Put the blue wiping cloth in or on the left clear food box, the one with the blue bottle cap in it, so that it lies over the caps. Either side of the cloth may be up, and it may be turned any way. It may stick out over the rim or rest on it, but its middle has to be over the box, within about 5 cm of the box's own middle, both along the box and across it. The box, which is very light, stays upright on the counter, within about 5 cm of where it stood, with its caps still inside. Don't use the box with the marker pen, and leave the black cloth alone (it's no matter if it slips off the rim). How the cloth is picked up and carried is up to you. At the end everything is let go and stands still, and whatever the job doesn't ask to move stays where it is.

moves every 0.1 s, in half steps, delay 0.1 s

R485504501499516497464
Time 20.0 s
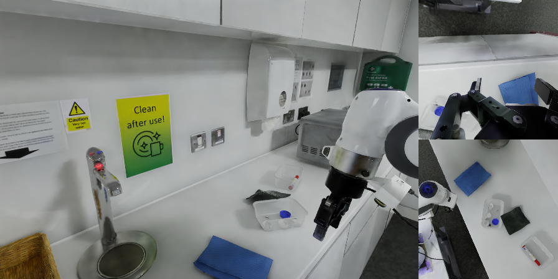C518 R566600362481598498426485434086e674513296

R467510504497534495464
R446518505496548492466
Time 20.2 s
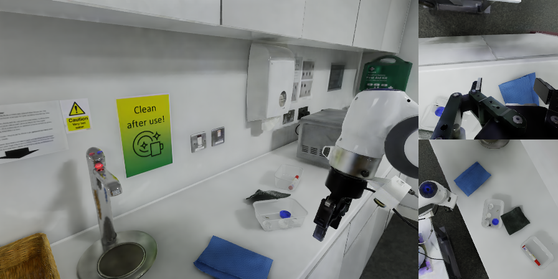C518 R565600362482598499424485436079e674513296

R428524508494556492476
R415530510492558491486
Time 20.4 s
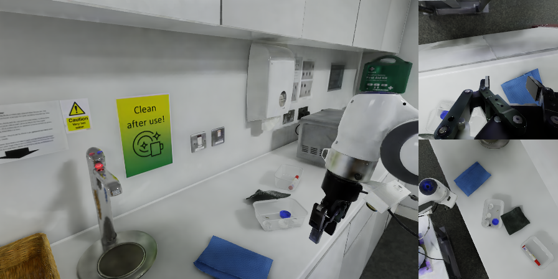C518 R563601362483599501417486445058e671512296

R407536514492560491500
R403542513492560491500
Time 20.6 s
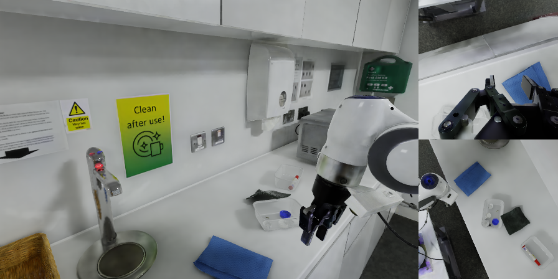C518 R558604363485599502410488458049e664509298

R403546513490560491500
R408550512490560491500
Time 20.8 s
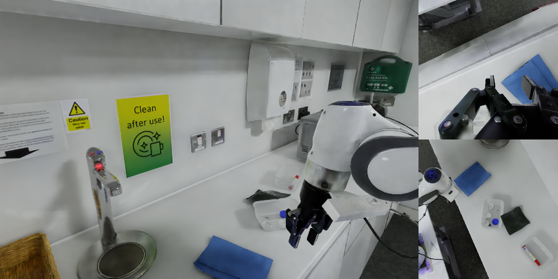C518 R552607363487599503405489471049e657507301

R415548515492556491500
R432538516494544494500
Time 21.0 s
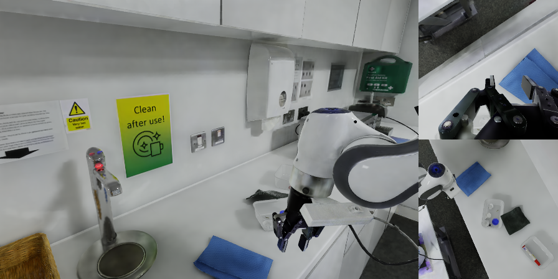C518 R546611363490599503402490485049e650505305

R441532512496540494500
R452526512496538494500
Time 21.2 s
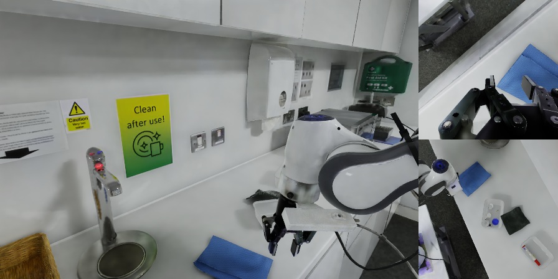C518 R542615364492600502400492496049e644504309

R456522511497536495500
R463516509497530495500
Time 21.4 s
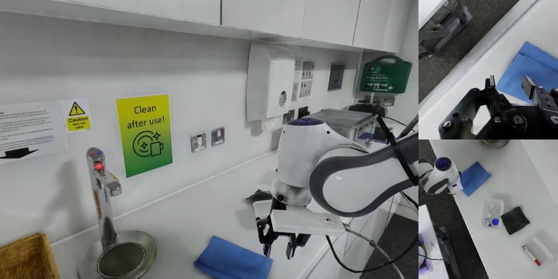C518 R539617364493600502400493505049e641504313

R468512508497530495500
R472510508499530496500
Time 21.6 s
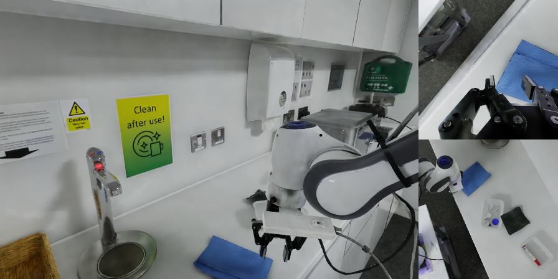C518 R538618364495600501401495512049e638504315

R474510508499530496500
R475510507497530495500
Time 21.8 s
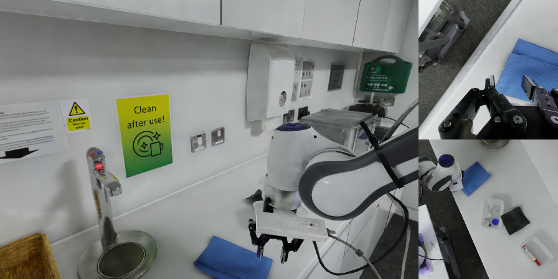C518 R536620365496600501402496519049e636504317

R479506506499522497500
R481504506497532495500
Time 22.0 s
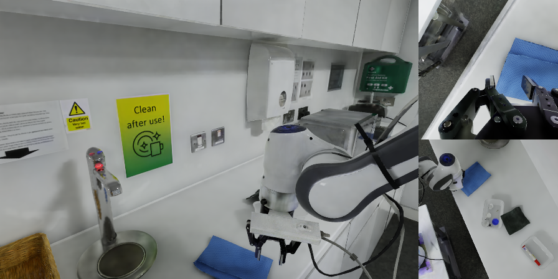C518 R535621365497600501403497525049e635504319

R483504507496542492500
R485502506498536493500
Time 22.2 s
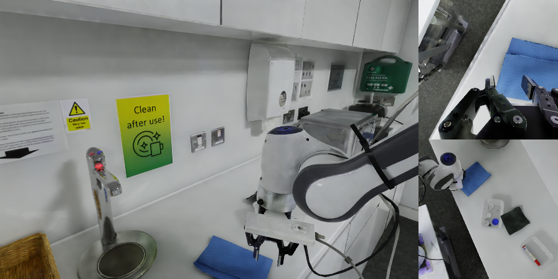C518 R534621365497600501405497532049e634504320

R491498503497524495500
R495496503497512495500
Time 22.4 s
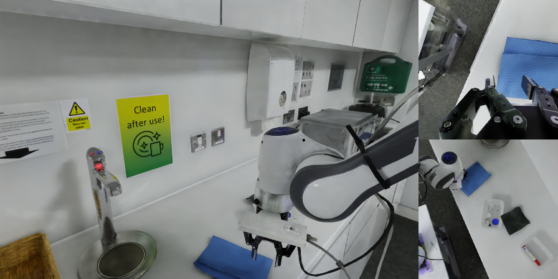C518 R533622365498600500408498539049e632504322

R497494501499508496500
R499492502499506496500
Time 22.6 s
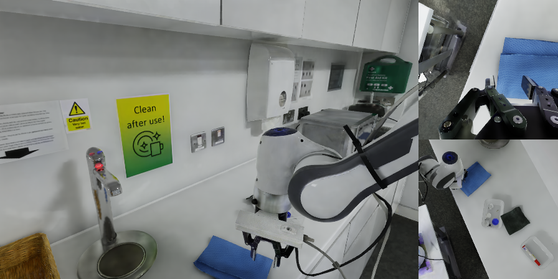C518 R533622365498600500409498541049e632504322

R499492502499504496500
R499494502
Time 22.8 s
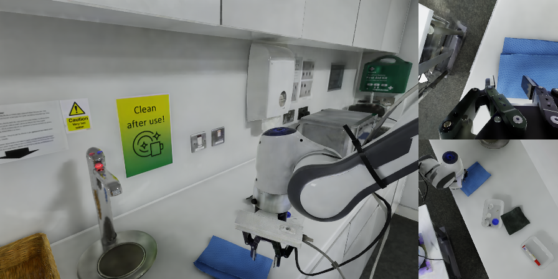C518 R533622365499600500409499542049e632504323

R499496502
hold
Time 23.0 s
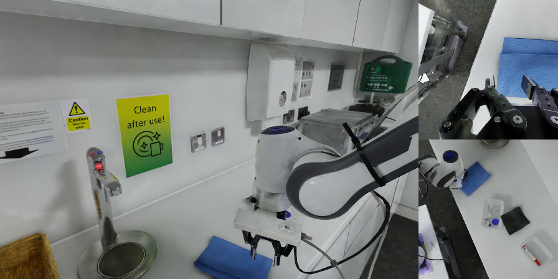C518 R533621365499600500410500543049e632505323

hold
hold
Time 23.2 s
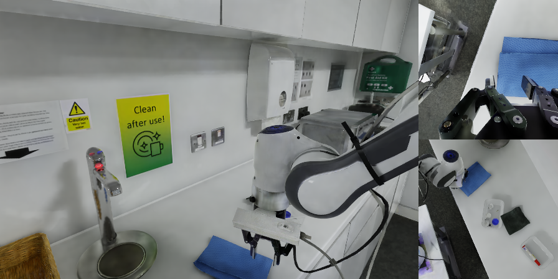C518 R533621365500600500410500543049e631505323

hold
hold
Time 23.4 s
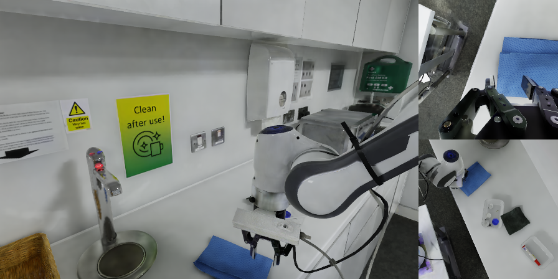C518 R533621365500600500410500543049e631505323

hold
R500516500
R501530498
R501540498
R501544498501502503500
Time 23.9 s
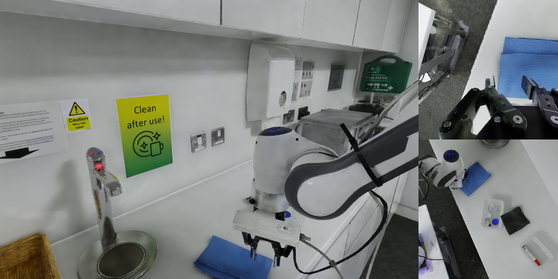C518 R533623365501600499410501543049e631505324

R500540500
R502536501
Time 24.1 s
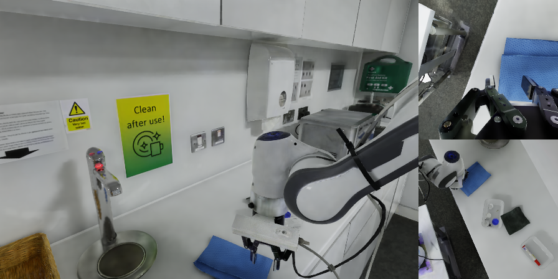C518 R533625365501600499410502543049e630505326

R501530503
R501528503
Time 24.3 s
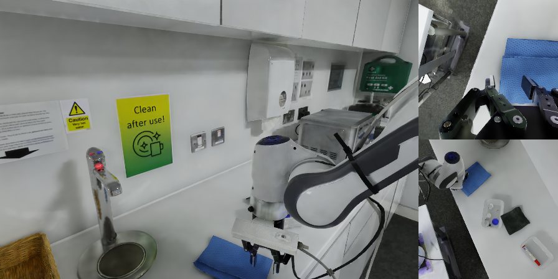C518 R533628365501600499410502544049e629505327

R501526503
R502526501
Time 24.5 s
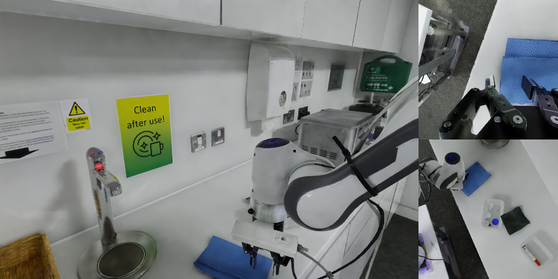C518 R533629365501600499410502544049e628505328

R502520501503502503460
R502516501503502503460
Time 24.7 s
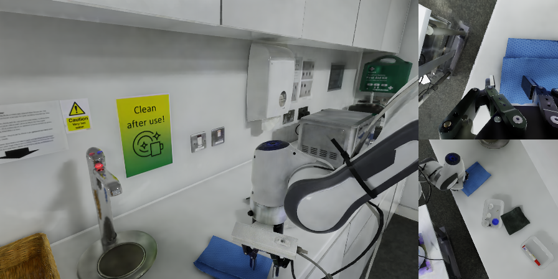C518 R533630365502600499410502544048e628506329

R502510501503502505460
R499508502503502505463
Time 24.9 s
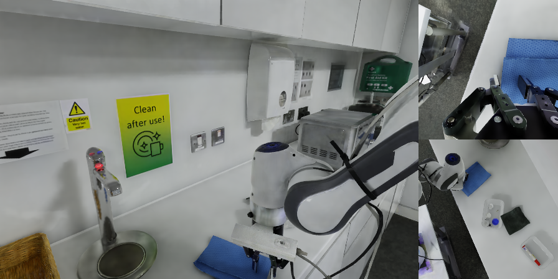C518 R533631365502600499410502544032e627506329

R502508501503500505473
R502508501501500504482
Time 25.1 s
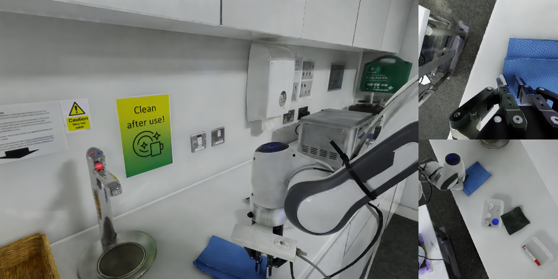C518 R533631365501600499410502544013e627506329

R504506501501500503491
R504504499501500503491
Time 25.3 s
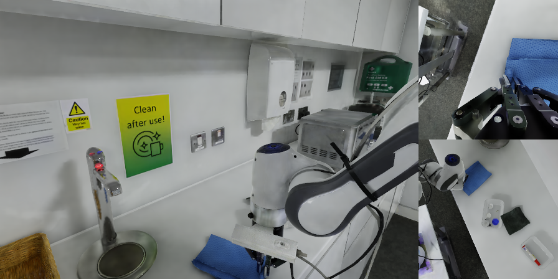C518 R533632365500600500410501544008e627506329

R503502499500500500491
hold
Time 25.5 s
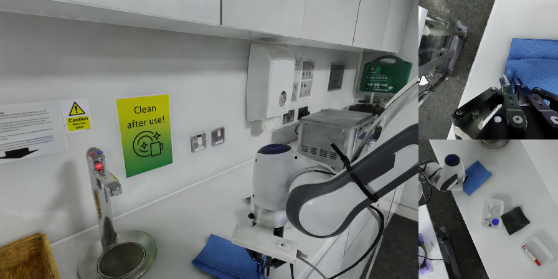C518 R533632365500600500410500544008e627506329

hold
hold
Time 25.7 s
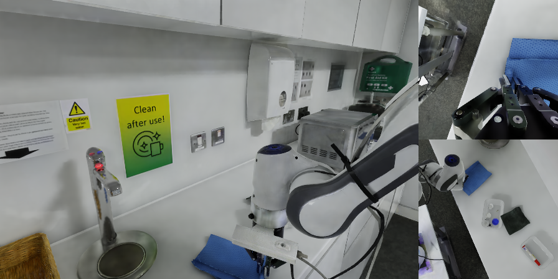C518 R533632365500600500410500544008e627506329

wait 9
R499472504500492500491
R496446507500484500491
R491408514500476500491
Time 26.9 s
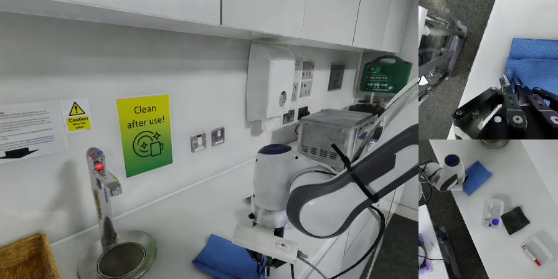C518 R533632365500600500410500544008e628505328

R486378525500472500491
R483354541499470502491
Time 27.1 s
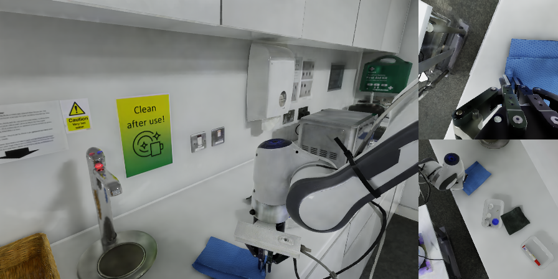C518 R533627365501600500408501539008e629505326

R483346551499470502491
R487348565499470502491
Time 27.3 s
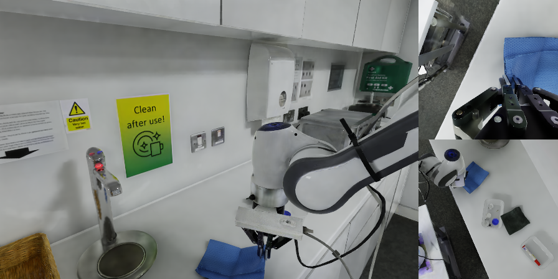C518 R533617368501600501406501533008e632504323

R490356577497468501491
R496368591495468503491
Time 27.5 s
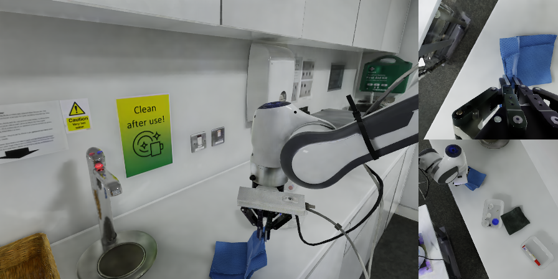C518 R532606373501600502404500527008e634504321

R500378603495468503491
R504394617496468501491
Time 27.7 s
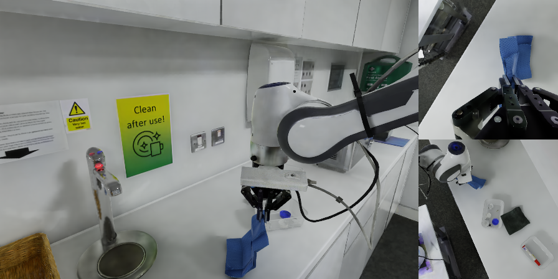C518 R533597379500600502402500520008e635504321

R507404626496468501491
R507426622496470499491
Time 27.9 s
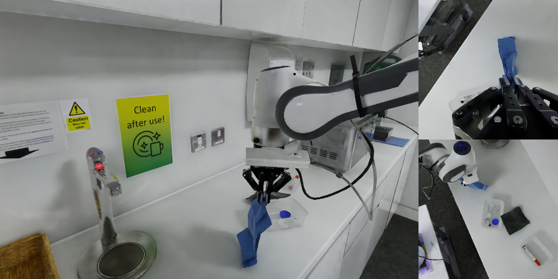C518 R535589386500600501401499514008e635504322

R505444619496472499491
R502462604497474497491
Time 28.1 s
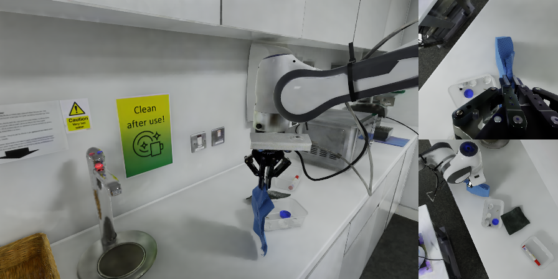C518 R536583394499600501400499508008e635504325

R501472595497476497491
R499478586499476497491
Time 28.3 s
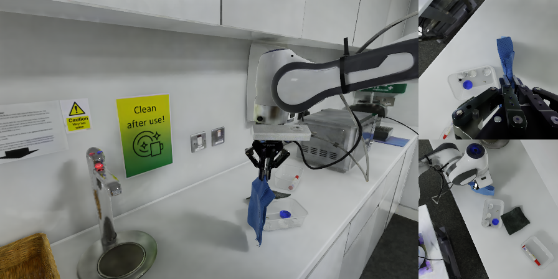C518 R538581401499600500400499503008e633504328

R498480577499478497491
R499484563499482497491
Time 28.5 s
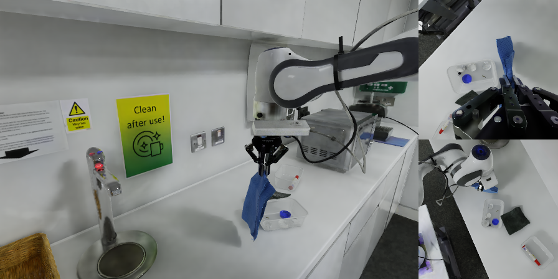C518 R538580406499600500400499498008e632505331

R499486554499482497491
R498488550501482498491
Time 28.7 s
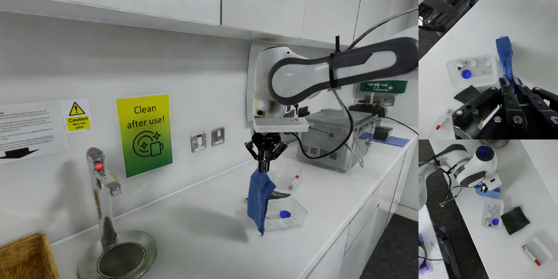C518 R539579409499600500400499495008e632505333

R499488548501484498491
R500490546501484498491
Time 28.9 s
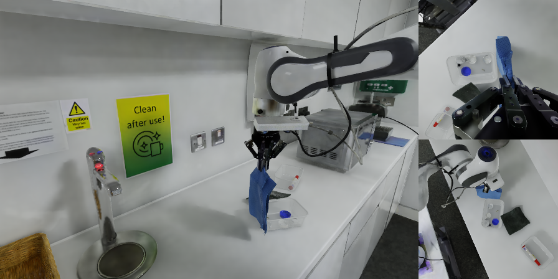C518 R539579411499600500400499492008e631505334

R500490544499486497491
R501492542499482497491
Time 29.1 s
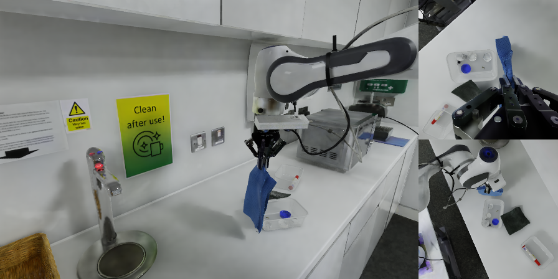C518 R539578413499600500401499489008e631505335

R501492542501478498491
R500494540501480498491
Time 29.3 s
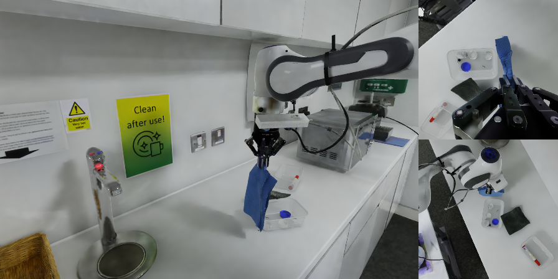C518 R539578414499600500401499486008e631506336

R499494535501484498491
R498494531501490498491
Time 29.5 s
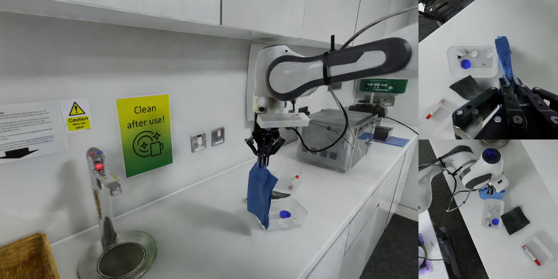C518 R540578415499600500402499482008e631506336

R498494527501492498491
R498494525501494498491
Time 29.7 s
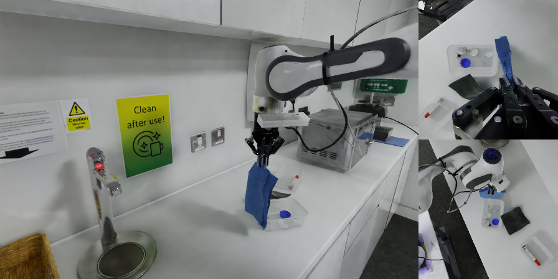C518 R540578416499600500402499481008e631506337

R498494525501494498491
R498494525501494498491
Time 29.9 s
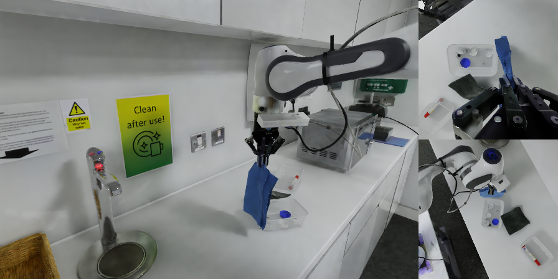C518 R540578416499600500402499480008e630506337

R498496520
R498500514
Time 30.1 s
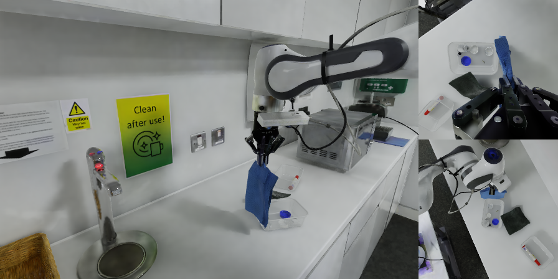C518 R540577417500600500402500479008e630506338

R498500508
hold
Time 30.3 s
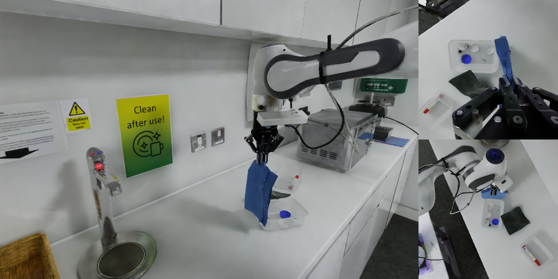C518 R540577419500600500402500478008e630506339

hold
R499498496
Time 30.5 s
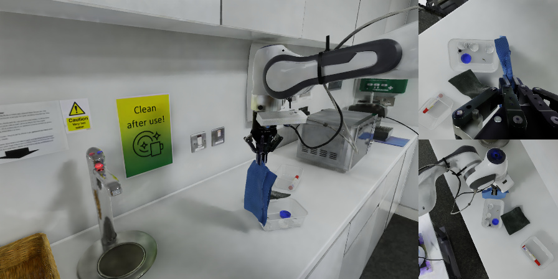C518 R539577419500600500402500478008e629507340

R499500496
R501500496
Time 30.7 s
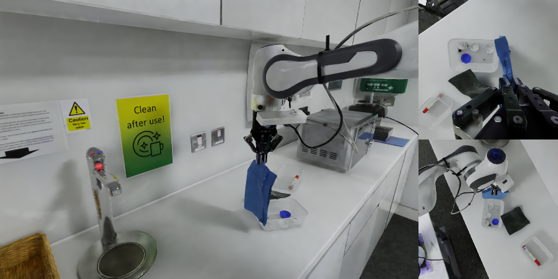C518 R539577419500600500403500478008e629507340

R501500496
hold
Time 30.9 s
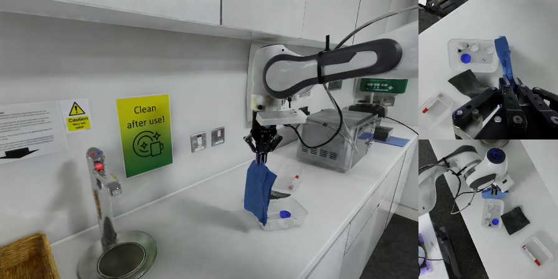C518 R539577419500600500403500478008e629507340

hold
hold
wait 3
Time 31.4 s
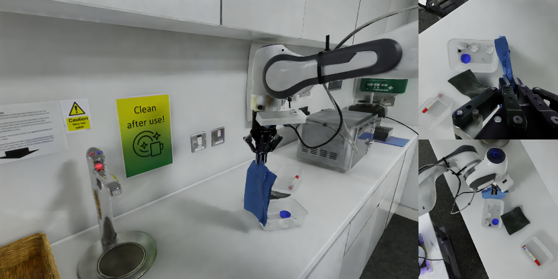C518 R539577419500600500403500477008e629507340

hold
hold
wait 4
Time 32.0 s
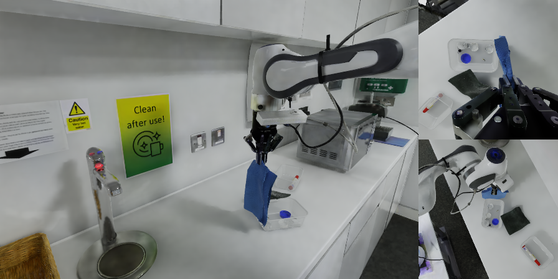C518 R539577419500600500403500478008e629506339

hold
hold
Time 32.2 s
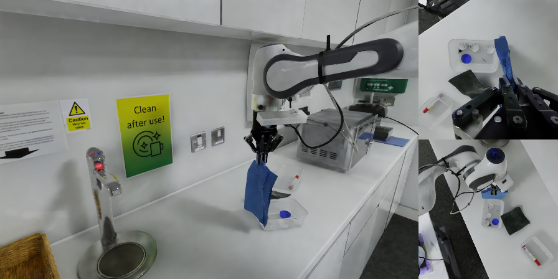C518 R539577419500600500403500478008e629506339

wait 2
R520518504
R541536509
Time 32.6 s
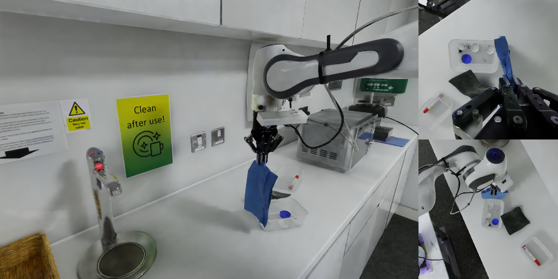C518 R540577419500600500403500478008e630506339

R559554513
R569562514
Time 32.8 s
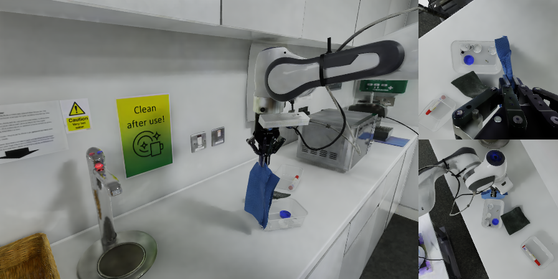C518 R543580419501600500402501479008e630506338

R572566513
R573566509499496504491
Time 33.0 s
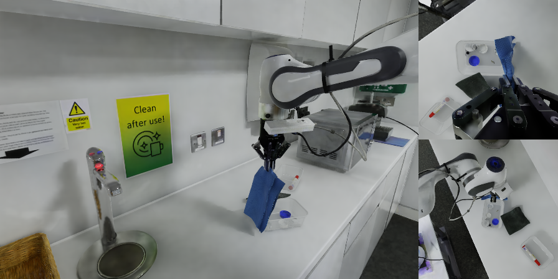C518 R548585421502600500402502479008e632506337

R571564508498496506491
R571564508500496506491
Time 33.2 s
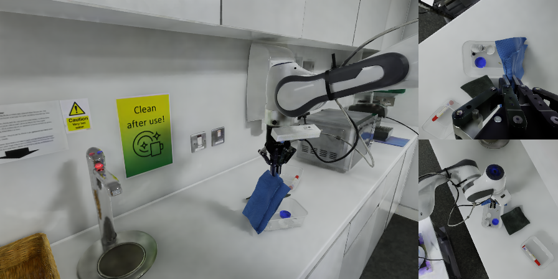C518 R554590422503600500402503479008e633505335

R549544505500496506491
R547546503500496506491
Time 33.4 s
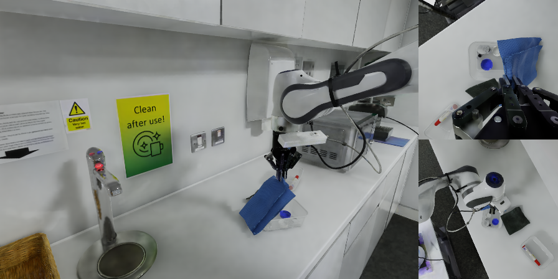C518 R559595423503600499402503479008e634505334

R549548505500496506491
R556558508500496506491
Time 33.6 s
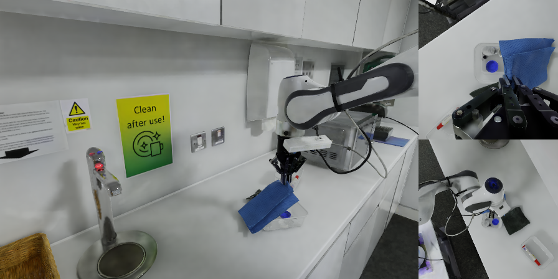C518 R563598423503600499402503479008e635504333

R544544508500496506491
R544546508500496506491
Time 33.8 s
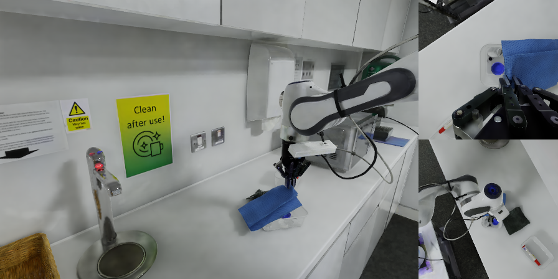C518 R568602424503600499402503479008e636504332

R542544507500496506491
R542544507502496507491
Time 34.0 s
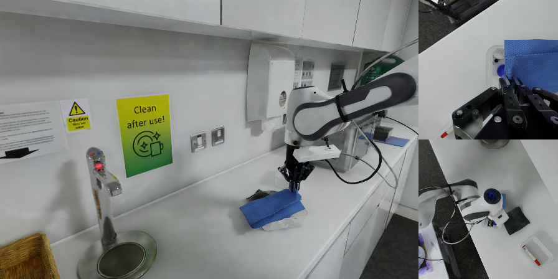C518 R571606424503600499402503479008e637504332

R535538507502498507491
R529532507500498506491
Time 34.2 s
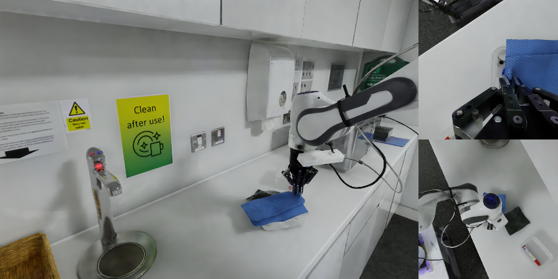C518 R575610425503600499402502479008e637504332

R521526507500496506491
R517520507500496506491
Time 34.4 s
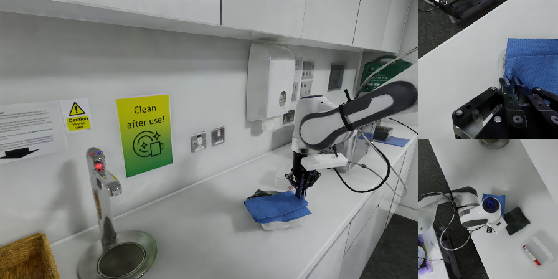C518 R578613425502600499402502479008e637504332

R513516506500496506491
R508514507501496504491
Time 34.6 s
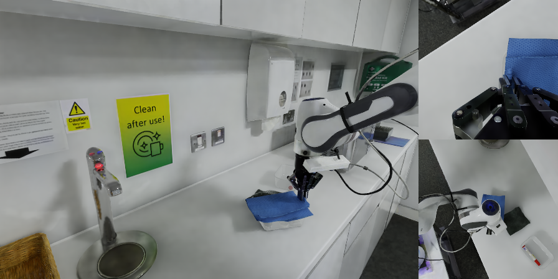C518 R580614425502600499402502479008e638504332

R506512506501496504491
R506512508503496505491
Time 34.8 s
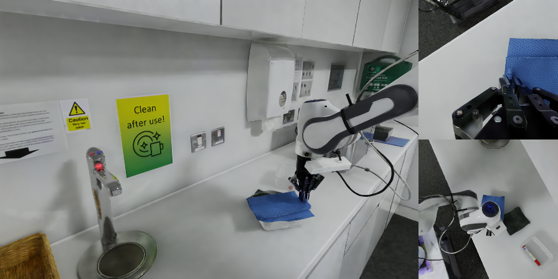C518 R581616425502600499402502478008e638504332

R508512509503496505491
R506510508501498504491
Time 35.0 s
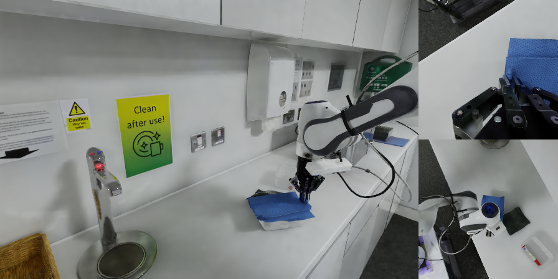C518 R581617425502600499402502478008e638504332

R504506508501498504525
R499502508501496504525
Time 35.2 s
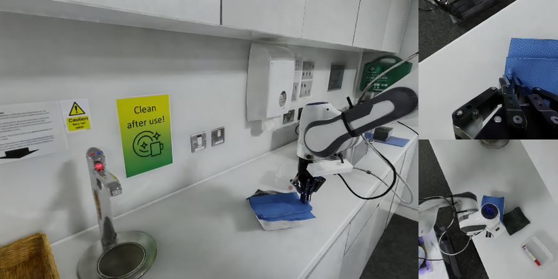C518 R582617425502600499402502479008e638504332

R495500509501496504525
R495498509501496504516
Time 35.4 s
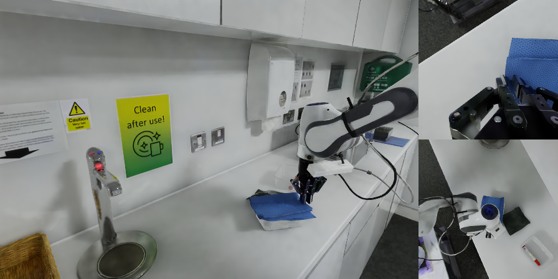C518 R583618425502600499402502479022e638504332

R495498509501496504506
R494498506
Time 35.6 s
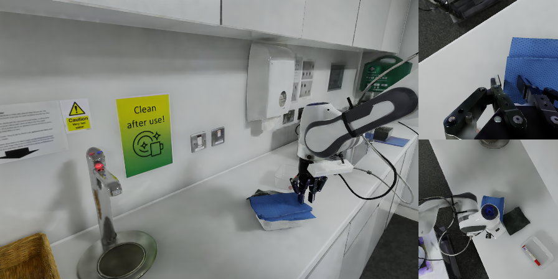C518 R583618426502600500402502478034e638504332

R494500504
R493500502
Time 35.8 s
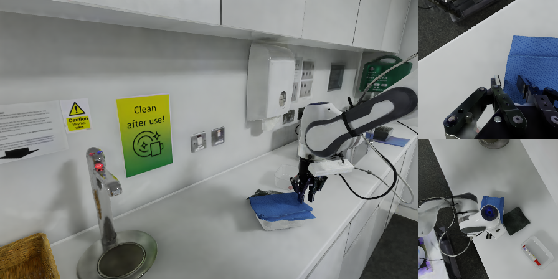C518 R583617426501600500403501477034e638504333

R494500500
R496500501
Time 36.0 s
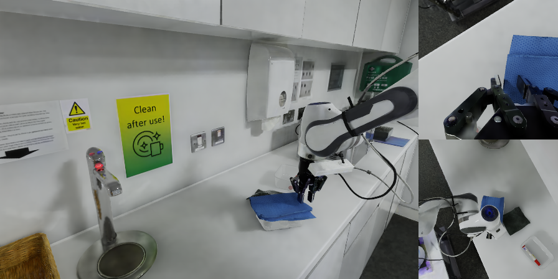C518 R582617427500600500403500477034e638504332

hold
hold
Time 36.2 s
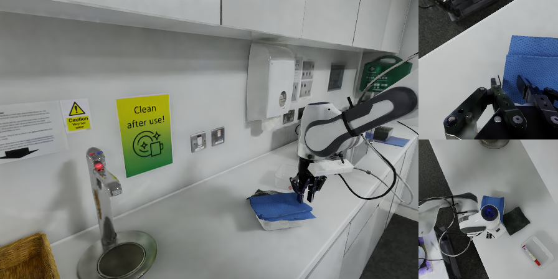C518 R582617426500600500403500477034e638504332

hold
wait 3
R490460497500500500540
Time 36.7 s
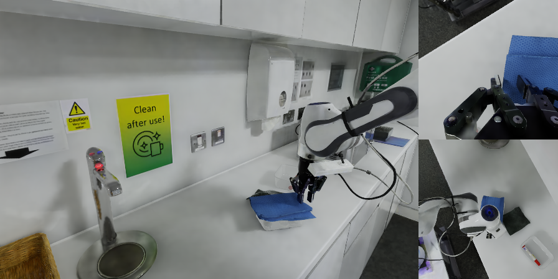C518 R582617426500600500403500477034e638504332

R483418494500500500540
R463382479500502500540
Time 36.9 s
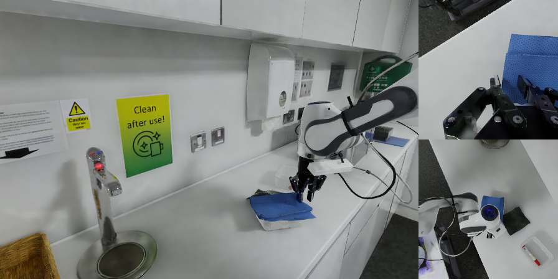C518 R581616427500600500403500477041e638504332

R448360466498502499540
R428362451499502497531
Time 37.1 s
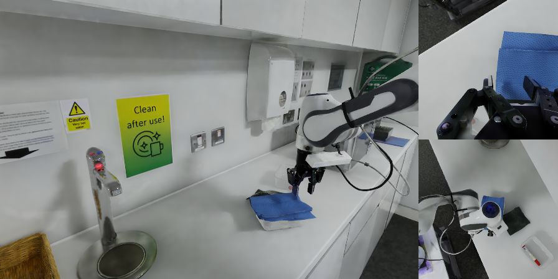C518 R579608427499600500403499476059e638504330

R415372443499504497522
R437416454499506497512
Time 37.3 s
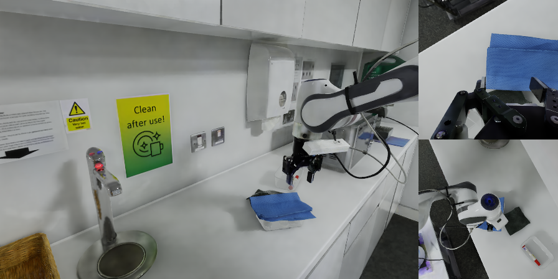C518 R573597424499600501403499475078e639503327

R468456471497506497500
R494486485497508497500
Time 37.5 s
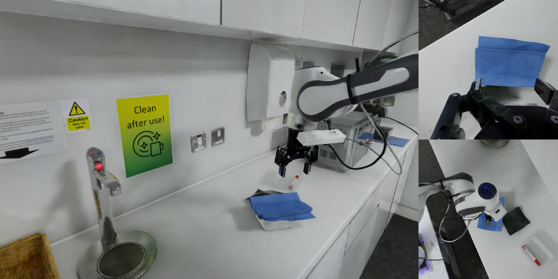C518 R567590421498600501403499474086e639503325

R507500492495508496500
R508502494497508497500
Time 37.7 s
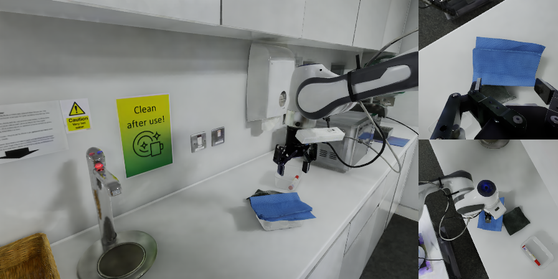C518 R566589420498600501403499474086e639503325

R508500494497508497500
R506500496497506497500
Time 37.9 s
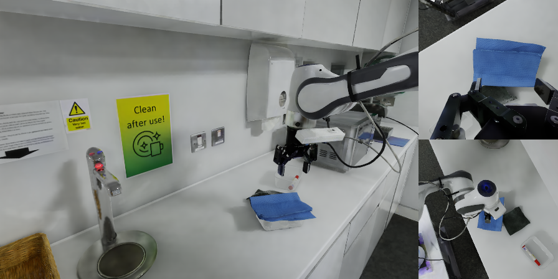C518 R566590420499600501403499475086e639503325

R503498497
hold
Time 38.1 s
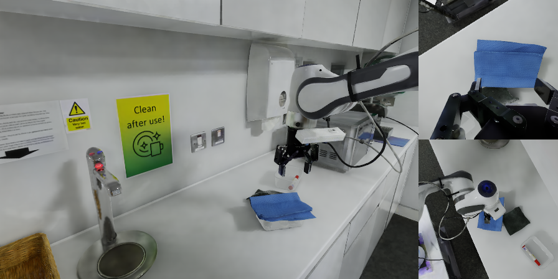C518 R567590420499600500403499477086e639503325

hold
hold
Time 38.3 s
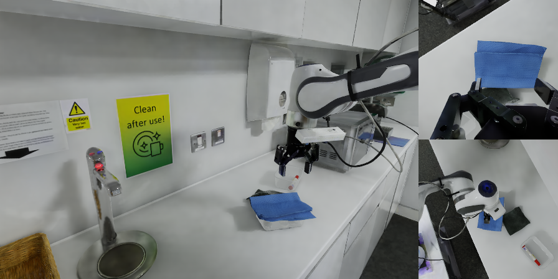C518 R567589419500600499403499478086e639503325

hold
hold
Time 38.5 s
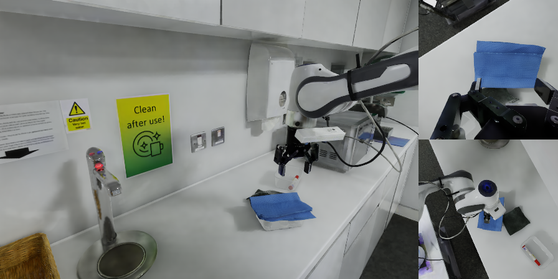C518 R567589419500600499403499478086e639503325

hold
hold
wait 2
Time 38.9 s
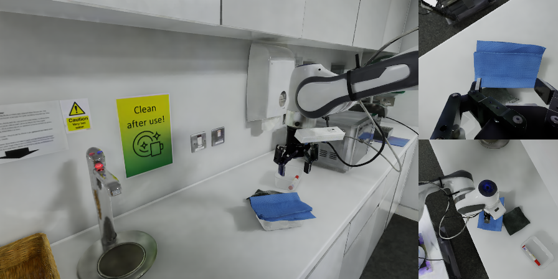C518 R567589419500600499403500477086e639503326

hold
hold
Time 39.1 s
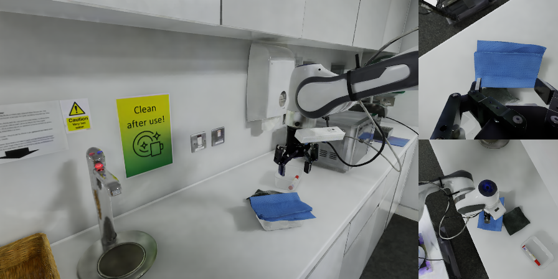C518 R567589420500600499403500477086e639503326

hold
hold
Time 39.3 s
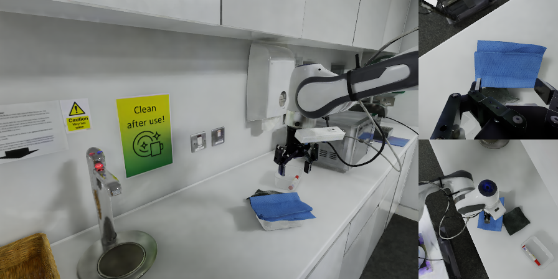C518 R567589420500600499403500477086e639503326

hold
hold
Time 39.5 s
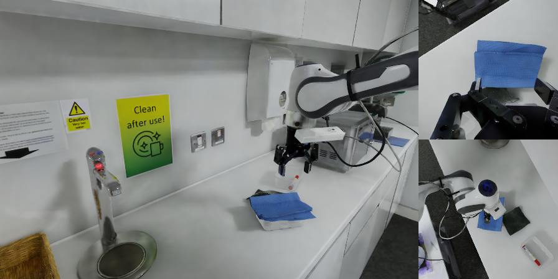C518 R567589420500600499403500477086e639503326

hold
hold
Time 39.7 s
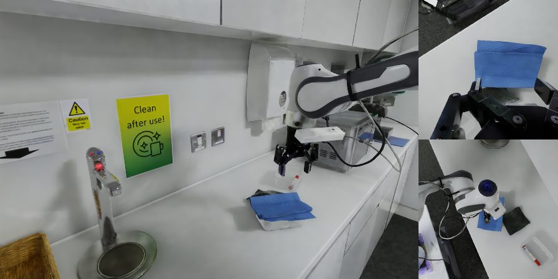C518 R567589420500600499403500477086e639503326

hold
hold
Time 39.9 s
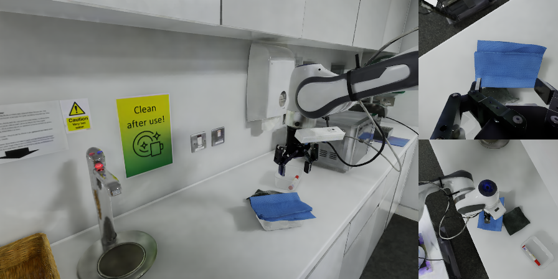C518 R567589420500600499403500477086e639503326

hold
hold
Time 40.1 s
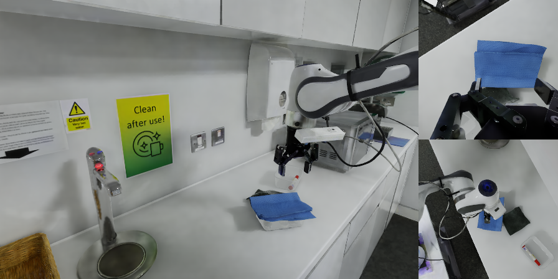C518 R567589420500600499403500477086e639503326

done
